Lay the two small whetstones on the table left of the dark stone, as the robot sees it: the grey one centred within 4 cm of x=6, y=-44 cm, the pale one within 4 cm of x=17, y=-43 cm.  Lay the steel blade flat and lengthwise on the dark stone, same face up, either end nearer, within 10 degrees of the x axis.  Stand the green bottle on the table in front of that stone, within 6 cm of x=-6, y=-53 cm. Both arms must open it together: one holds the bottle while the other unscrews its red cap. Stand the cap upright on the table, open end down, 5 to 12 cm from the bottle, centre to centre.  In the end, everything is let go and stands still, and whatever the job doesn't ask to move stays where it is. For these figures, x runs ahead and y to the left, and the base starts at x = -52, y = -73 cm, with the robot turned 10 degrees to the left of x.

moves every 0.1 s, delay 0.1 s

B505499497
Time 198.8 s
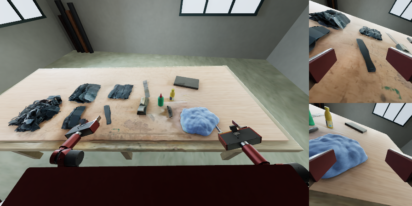C548 R603643338498535594595470513091e631643199 L390648351497540592595474515091e401655215 E500547

R502501500 B509498490
B514496485
B517495482
B518495480
B518495479
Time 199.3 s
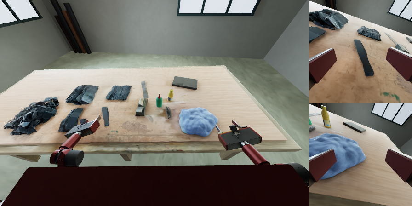C547 R607643336500535594595470511091e631642196 L394648353498540592596474513091e402655216 E500547

B518495479
B518495479
B518495479
B518495479
B518494478
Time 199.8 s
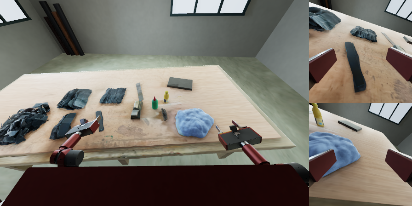C548 R606646336499535594595470512091e632645196 L394651352498540592596474513091e402658215 E500547

B518494478
B518494478
B518495479
B518495479
B518495479
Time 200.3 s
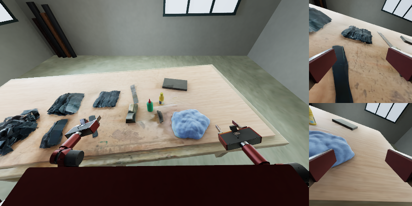C548 R607642338500535594595470511091e633641198 L395647355498540592596474513091e403654217 E500547

B518495479
B518495478
B518495478
B518495479
B518495479
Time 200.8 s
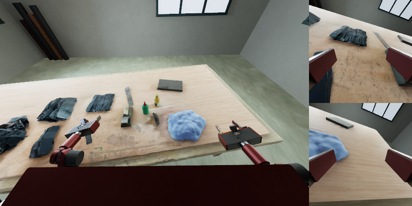C547 R605643336500535594595470511091e630643196 L393648353498540592596474513091e401655216 E500547

B518495479
B518495478
B518495478
B518495479
B518495479
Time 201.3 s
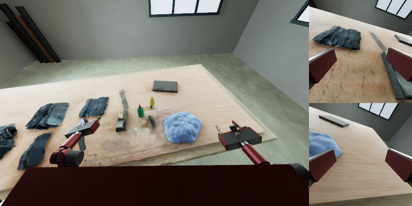C548 R606644338500535594595470512091e631643198 L393648355498540592596474513091e401656217 E500547

B513496484
B509497490
B505498494
hold
hold
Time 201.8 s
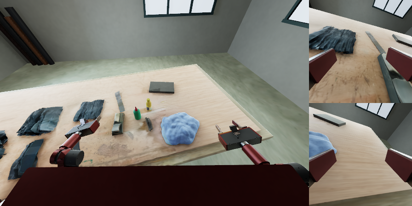C549 R607646333499535594595470512091e633645193 L394651349498540592596474513091e403658212 E500547

hold
hold
hold
L505499500497505498476
L510499499493510496476
L519496499487518495492
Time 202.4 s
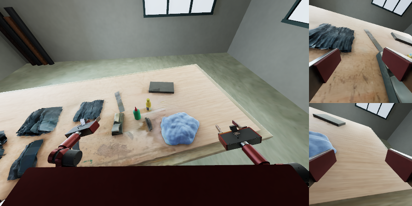C549 R607646333499535594595470512091e633645193 L396651349503543590596472510073e396657216 E500547

L527495498482524494500
L533493498478525500500
L536493498476523505500
L537491499474514512500
L537491498473507519500
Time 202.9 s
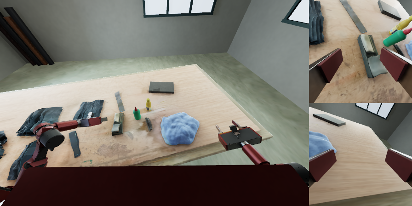C549 R607646333499535594595470512091e633645193 L413650347533574558594469486068e365649251 E500547

L534489500476499521500
L530489501478493521500
L522492501484493516500
L515493501490494511500
L507497500495496505500
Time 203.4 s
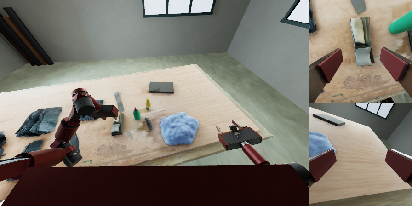C549 R607646333499535594595470512091e633645193 L427647346503597524600497500068e384634296 E500547

L503498500
hold
hold
hold
R488499501500499501488 L501511494495499500500
R476499502500498502488 L502523489490499500500
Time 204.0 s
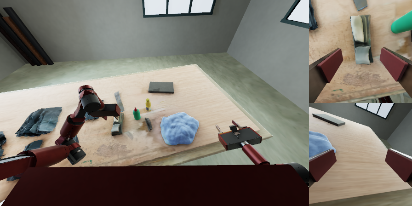C549 R607646333499535594595471512088e631646194 L428647346500598520600500502068e388633298 E500547

R457499505500496504500 L503538485487498499500
R442498507500495505500 L503550483485498499500
R436497507500494505500 L502540488491499500500
R435497507500494505500 L501524496
R436497508500494506500 L500511499500500500460
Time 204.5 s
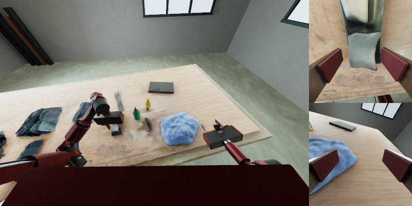C549 R580646335489535593595478520081e615653200 L430666340500600501600500505068e389639292 E500547

R436497508499494506500 L500502500500500500460
R435497508499495506500 L500500500500500500460
R435497507500495506500 L500500500500500500460
R435497507500494505500 L498490499500500500460
R435497507500494505500 L497480499
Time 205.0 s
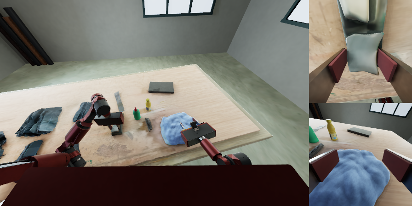C549 R546645339476535591595488530080e592656208 L429667339500600501600500505050e388640290 E500547

R435496507500494506500 L477483491
R436497507500494506500 L457490482
R436500508500493506500 L454508480
R435501508500492507500 L461523482
R436506508500494505500 L478527489
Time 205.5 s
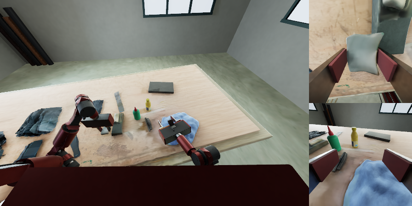C549 R512645343462532587591497541080e574655215 L414664333500600501600500505050e379641286 E500547

R437510508500496501500 L493526497
R439513508500496500500 L499515500
R440516508500495501500 L500504499
R455514506500496500500
R468509505500497500500
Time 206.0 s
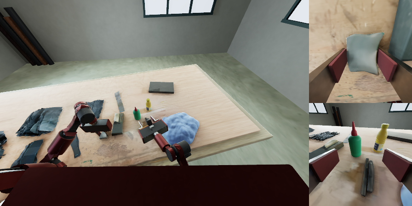C549 R481653346453532583587500549080e560651223 L410673331500600501600500505050e374644278 E500547

R485504503
R496500501
hold
hold
R497504507 L500504500
R493509515 L500508500
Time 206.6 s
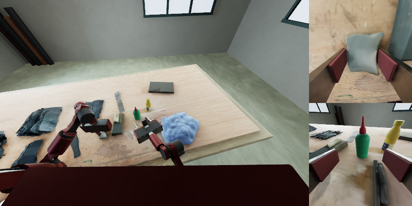C549 R475655348452531582586500551080e556650227 L410673331500600501600500505050e374644278 E500547

R487515529 L501505500499500500514
R482518539 L500501500499500500511
R480516540 L500500500500500500505
R480514537
R485508526 L500491500
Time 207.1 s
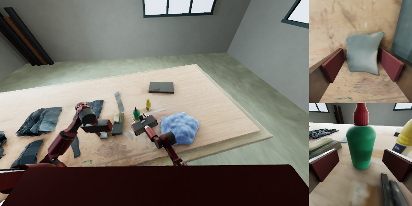C549 R467664364452532582586500551080e553647241 L410675331500600500600500505061e374643278 E500547

R491503515 L500482500
R496501507501500500460 L504465506
R499500502500500500460 L507452512
R500500500500500500460 L516458530504498500500
R500499500500500500460 L524469543506496500500
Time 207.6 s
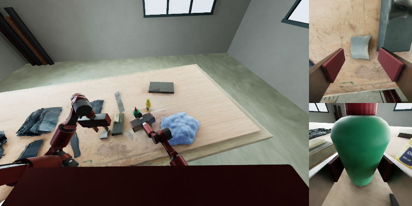C549 R463666370452531582586500551049e550645248 L412660335500600501600500506060e379639288 E500547

R501489499500500500460 L528476548506495500500
R501478497500500500460 L528479549506495500500
R504476478500496500490 L521484537505497500500
R507478460500491500490 L514488526503498500500
R508490462500491500490 L507495513
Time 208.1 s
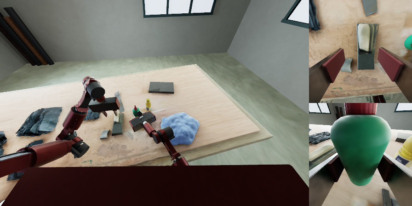C549 R465657364448531580584500554049e552646246 L425649356499599510599500513060e390628303 E500547

R506498471500493500490 L502498503
R504500486500497500490
R502500496
hold
hold
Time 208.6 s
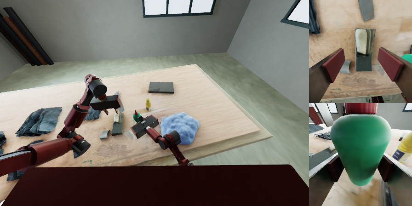C549 R467656354442531575579500561049e562652242 L426648359499599511599499514060e391627305 E500547

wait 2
R495500488500497500490 L501511503497501500500
R490500476500494500490 L501522506495501500500
R484501458500489499490 L500536507494500499500
R479501444500486499490 L500547507493500499500
R474503440500486500490 L500536503495500500500
R470504441499486500490 L500522501
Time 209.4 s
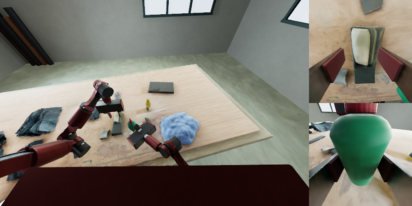C549 R459656334430531564568499574049e568655239 L426664361500600501599500513060e391629303 E500547

R465506444499487500490 L500510500500500500460
R462507446500488500490 L500502500500500500460
R469516458500491500490 L500500500500500500463
R478525470500493500490 L500500500500500500467
R489521485500496500490 L499491500500500500467
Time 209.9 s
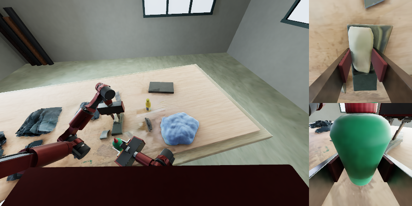C549 R442661308418531548551500586049e570656235 L426668362500600500599500513034e391630302 E500547

R497513496 L498482500500500500467
R500506500 L479483497
L460488493
L459508493
L467525494
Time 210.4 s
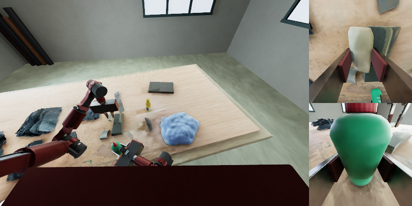C549 R440666306417531547549500587049e571656236 L415662360500600501599500513034e385629301 E500547

L482527496
L494524498
L500513500
L500504499
hold
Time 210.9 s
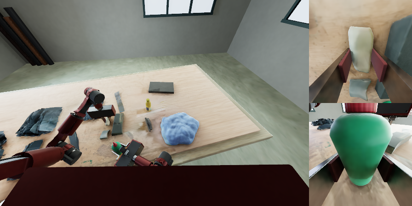C549 R440666306417531547549500587049e571656236 L409673358500600500599500513034e380634295 E500547

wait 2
L500503500
L500508499
L500505499501501499514
L500501499500501499511
L500500500500500500506
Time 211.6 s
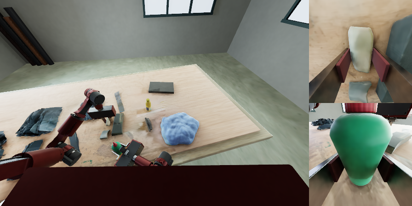C549 R440666306417531547549500587049e571656236 L409674358500600501599500512042e379634294 E500547

hold
L500488500
L500475500
L504457494500501500500
L509443487
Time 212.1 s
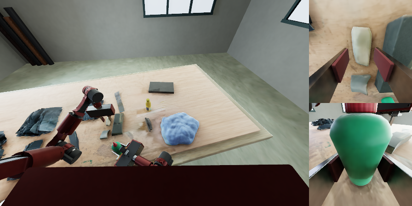C549 R440666306417531547549500587049e571656236 L409667357500600500599500512045e379632296 E500547

L513456481500525500500
L515473477500549500500
L518479469500554500500
L522478464500553500500
L524479461500553500500
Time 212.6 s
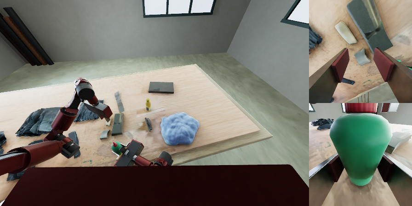C549 R440666306417531547549500587049e571656236 L418648344501600500585500447045e378626302 E500547

L524479461500553500500
L522482464500554500500
L520485468500554500500
L521488466500553500500
L523490462501553500500
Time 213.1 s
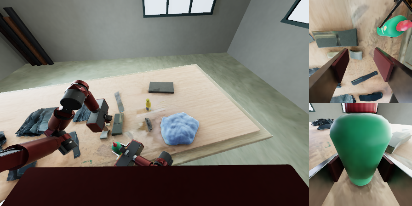C549 R440666306417531547549500587049e571656236 L430639325501600500498500400045e379621307 E500547

L525495459501553500500
L527499457500553500500
L521501467500540500500
L514502478500528500500e525511497
L507502490500514500500e517510495
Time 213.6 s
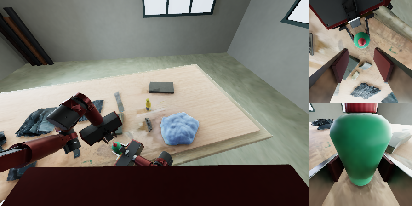C549 R440666306417531547549500587049e571656236 L442637306500600500422500438045e388620310 E500547

L503501497500503500500
hold
hold
L500507499
L500515498
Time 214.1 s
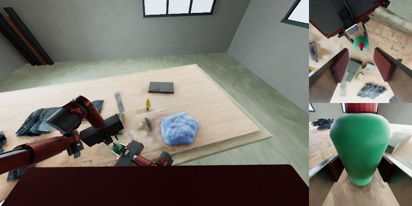C549 R440666306417531547549500587049e571656236 L443638304500600501417500444045e392624308 E500547

L500524498
L500529499e498528473
L499523499e504527475
L500515498
L500507499499500500460
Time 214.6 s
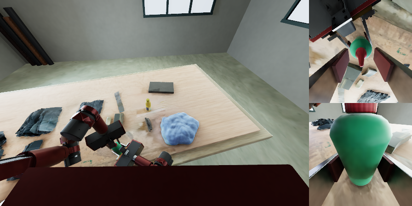C549 R440666306417531547549500587049e571656236 L443649304500600501417500444044e391633300 E500547

L500502500499500500460e508508493
L500500500500500500479e509507494
L500500499500500500481
L500499500500491500481
L500500500500482500481
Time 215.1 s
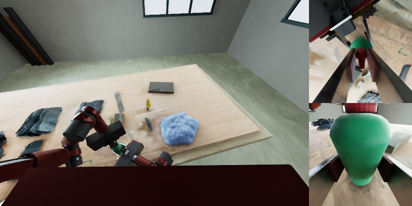C549 R440666305417531547549500587049e571656236 L443650304500600500418500442020e393636297 E500547

L501500500500468500490
L501499500500457500490
L500499499500454500490
L500500499500454500490e517509488
L501499499500454500490e514506491
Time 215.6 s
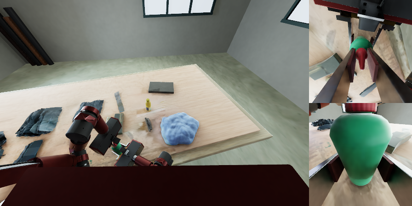C549 R440666306417531547549500587049e571656236 L443650304500600500476500403020e403641291 E500547

L500498500500454500490
L500497499500454500490
L500497499500454500490
L500498499500465499490e509502496
L501499499500477499490e500499501
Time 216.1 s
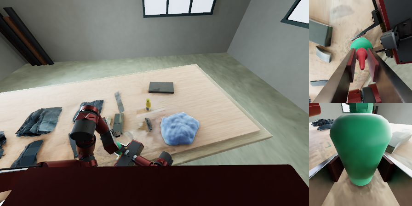C549 R440666305417531547549500587049e571656236 L443649304500600501558500419020e413645286 E500547

L500494500500490500490
L500490499
L487486498500503500490e477487522
L473485498500507500490e463484524
L455493498500513501490
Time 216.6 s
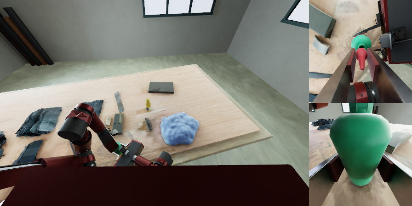C549 R440666305417531547549500587049e571656236 L440645303501600500567500426020e406642289 E500547

L444501496500515501490
L454522496500511500490e415498481
L467541497500507500490e411500465
L480552498
L493556498
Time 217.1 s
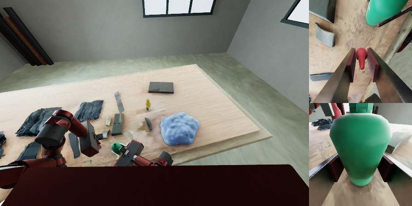C549 R440666305417531547549500587049e571656236 L419655302501600501550500414020e373640284 E500547

L498544498
L498530498
L499514499e501507486
L499504499e505506493
hold
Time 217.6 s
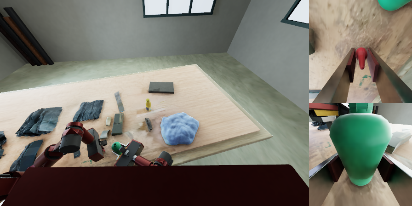C549 R440666305417531547549500587049e571656236 L418671302501600501550500414020e364644270 E500547

hold
hold
R500500500500500500529 L500505499
R500499500500500500529 L500509498
R500500500500500500520 L500506499499500501525
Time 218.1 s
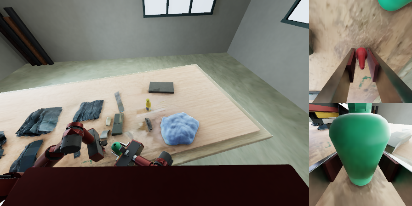C549 R440666305417531547549500587068e571656236 L418672302501600501551500414020e364645269 E500547

L500502500499500501525e505503498
L500500499500500500513e504503497
hold
hold
hold
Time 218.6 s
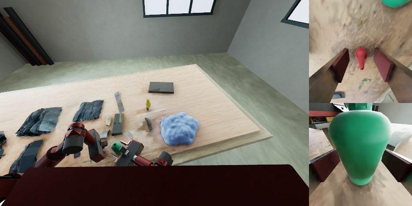C549 R440666305417531547549500587078e572657235 L418674302500600500551500414044e365646268 E500547

R507497496
R514494493
R525489487 L500489500
R534485482 L500478500
R537480486500504500500 L500458504e526497528
R537476491500508500500 L501443507e533489545
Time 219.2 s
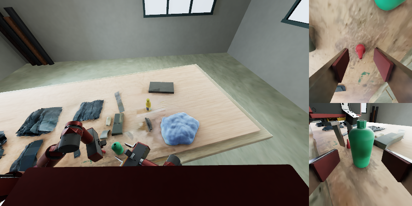C549 R452661299417531547550500587078e579658228 L418667301499600500551500414044e368645272 E500547

R535472495500511500500 L503453528503491499500
R533470498500512500500 L501468547505481498500
R525475498500510500500 L501484558506476498526e494477528
R519481499500508500500 L501494565506474498526e490478523
R510491500499504500500 L499498568506474498506
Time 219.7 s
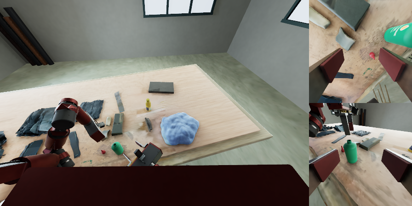C549 R468647298427531561564499577078e578655206 L419650322501600506573503432067e376636291 E500547

R502498500 L501498568507474498500
R500500500 L501497567507473498500
L501497567506474498500
L501497568506474498500
L501497567506474498500
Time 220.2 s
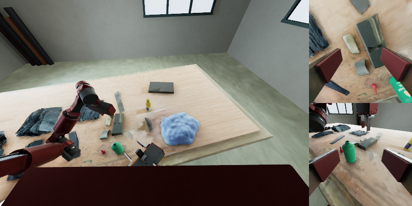C549 R469645297429531563566500575078e576653203 L418650358499598517597506475070e381628301 E500547

L501497567506474498500
L501497567507474498500
L501497567507474498500
L501496566506475499500
L502496551505481499500e529473520
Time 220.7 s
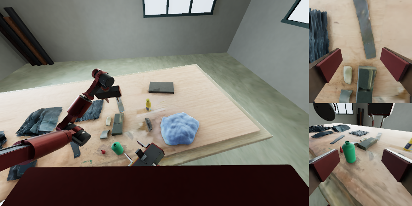C549 R469645298429531563566500575078e576653203 L418649393491596526597503525070e393617313 E500547

L502496536504487499500e523479514
L501497518502493499500
L501498504
hold
hold
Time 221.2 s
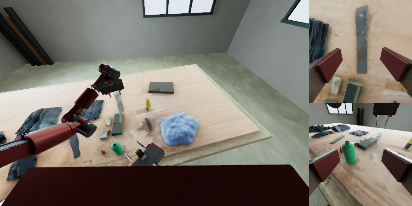C549 R469645298429531563566500575078e577653203 L419648406487595528591500541070e401609318 E500547

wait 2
L498512507499501500500
L496525513498501499500
L494542519497500499500
L494555524496501499500
L496545516
L499528508
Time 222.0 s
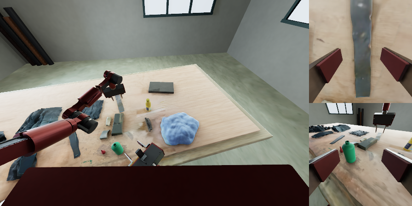C549 R469645298429531563566500575078e577653203 L416668414489596524592501540070e404605321 E500547

L500514503
L500503501
hold
hold
hold
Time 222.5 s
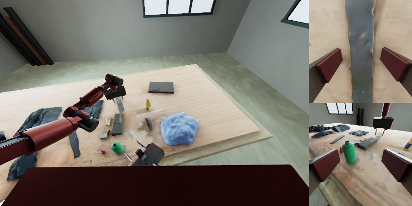C549 R469645298429531563566500575078e577653203 L416673415489597524592501540070e405603321 E500547

hold
L500501500
L500502500
L500503500
L500503500
L500503500
L500503500
L500504500
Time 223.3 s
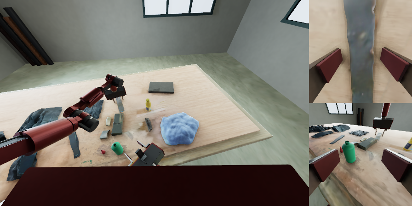C549 R469645298429531563566500575078e577653203 L416674416489597524592500539070e405603321 E500547

L500503500
L500500500
hold
hold
hold
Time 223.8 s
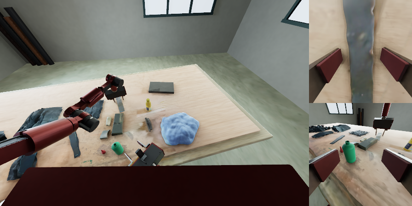C549 R469645298429531563566500575078e577653203 L416674416490596524592500539069e406603322 E500547

L500501500500500500460
L500501500500500500460
L500501500500500500460
L500501500500500500460
L500500499500500500460
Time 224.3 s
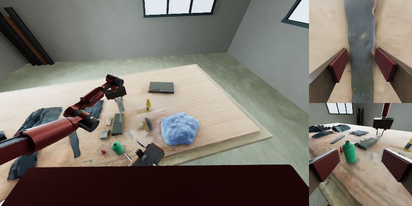C549 R469645298429531563566500575078e577653203 L416674416489596525592500539049e406603322 E500547

hold
L500497500
L500494500
L500484497
L500474496
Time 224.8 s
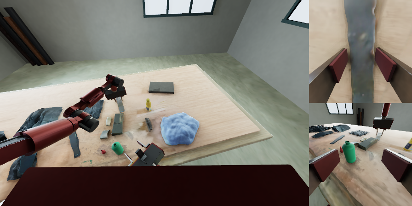C549 R469645298429531563566500575078e577653203 L416673415489597524592501539049e405603321 E500547

L500471492
L501472488
L500484492
L499496498
hold
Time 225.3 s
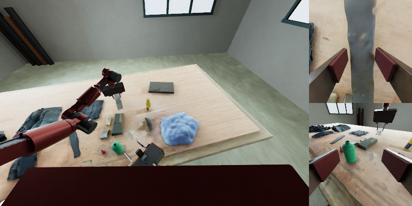C549 R469645298429531563566500575078e577653203 L417662412489596524592500539049e402606320 E500547

hold
hold
hold
L503500489500502500490
L505499478500504500490
L508500460499506500490
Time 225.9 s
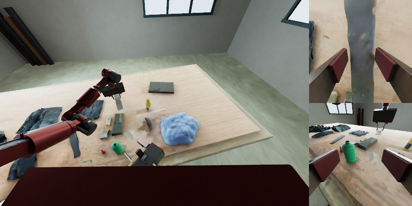C549 R469645298429531563566500575078e577653203 L418661409490596525593500537049e401609318 E500547

L511499447500507500490
L512501441500508500490
L512501440499509500490
L512500441499509500490
L512500441500509500490
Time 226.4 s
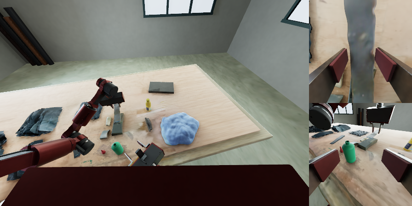C549 R469645298429531563566500575078e577653203 L424660381494597525597500524049e396629303 E500547

L513502441500510500490
L513503442500510500490e503527468
L509513459500506500490e504523471
L506524474
L502520487
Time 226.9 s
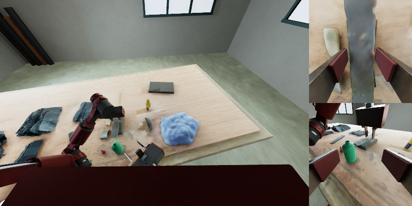C549 R469645297429531563566500575078e577653203 L429663355498596526600500510049e395642289 E500547

L500513495
L500505500500500500520
L500501500500500500520
L500500500500500500512
hold
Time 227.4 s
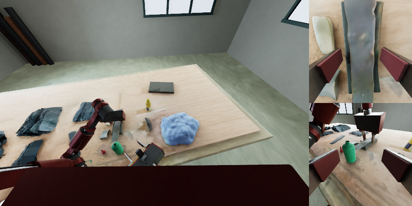C549 R469645297429531563566500575078e577653203 L430668353497596526600500510068e395645285 E500547

L500491500
L500481499
L498467496
L496456494
L492453489
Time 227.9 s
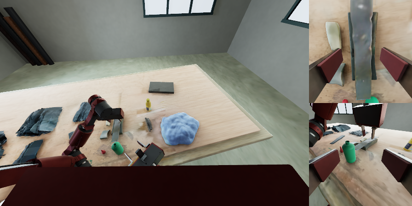C549 R469645297429531563566500575078e577653203 L429658351497597526600500510068e396642289 E500547

L489454484
L490465486
L492474489
L496487494
L500496499
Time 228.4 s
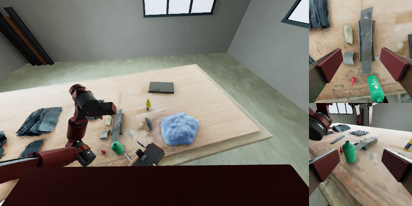C549 R469645297429531563566500575078e577653203 L424640344497596526600500510068e400636297 E500547

hold
hold
hold
hold
hold
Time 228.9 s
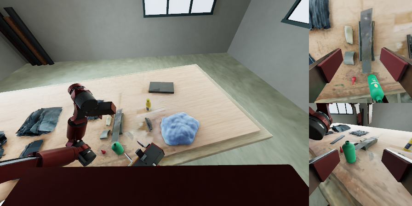C549 R469645297429531563566500575078e577653203 L424639344497596526600500510068e400636297 E500547

hold
hold
hold
hold
hold
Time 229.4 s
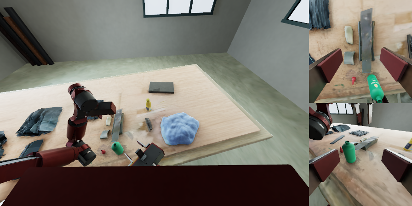C549 R469645297429531563566500575078e577653203 L424639344497596526600500510068e400636297 E500547

hold
hold
hold
hold
hold
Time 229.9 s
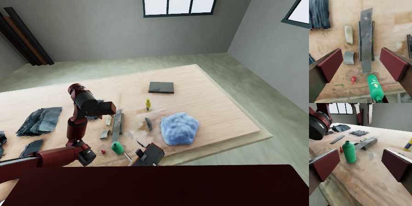C549 R469645297429531563566500575078e577653203 L424639344497596526600500510068e400636297 E500547

done
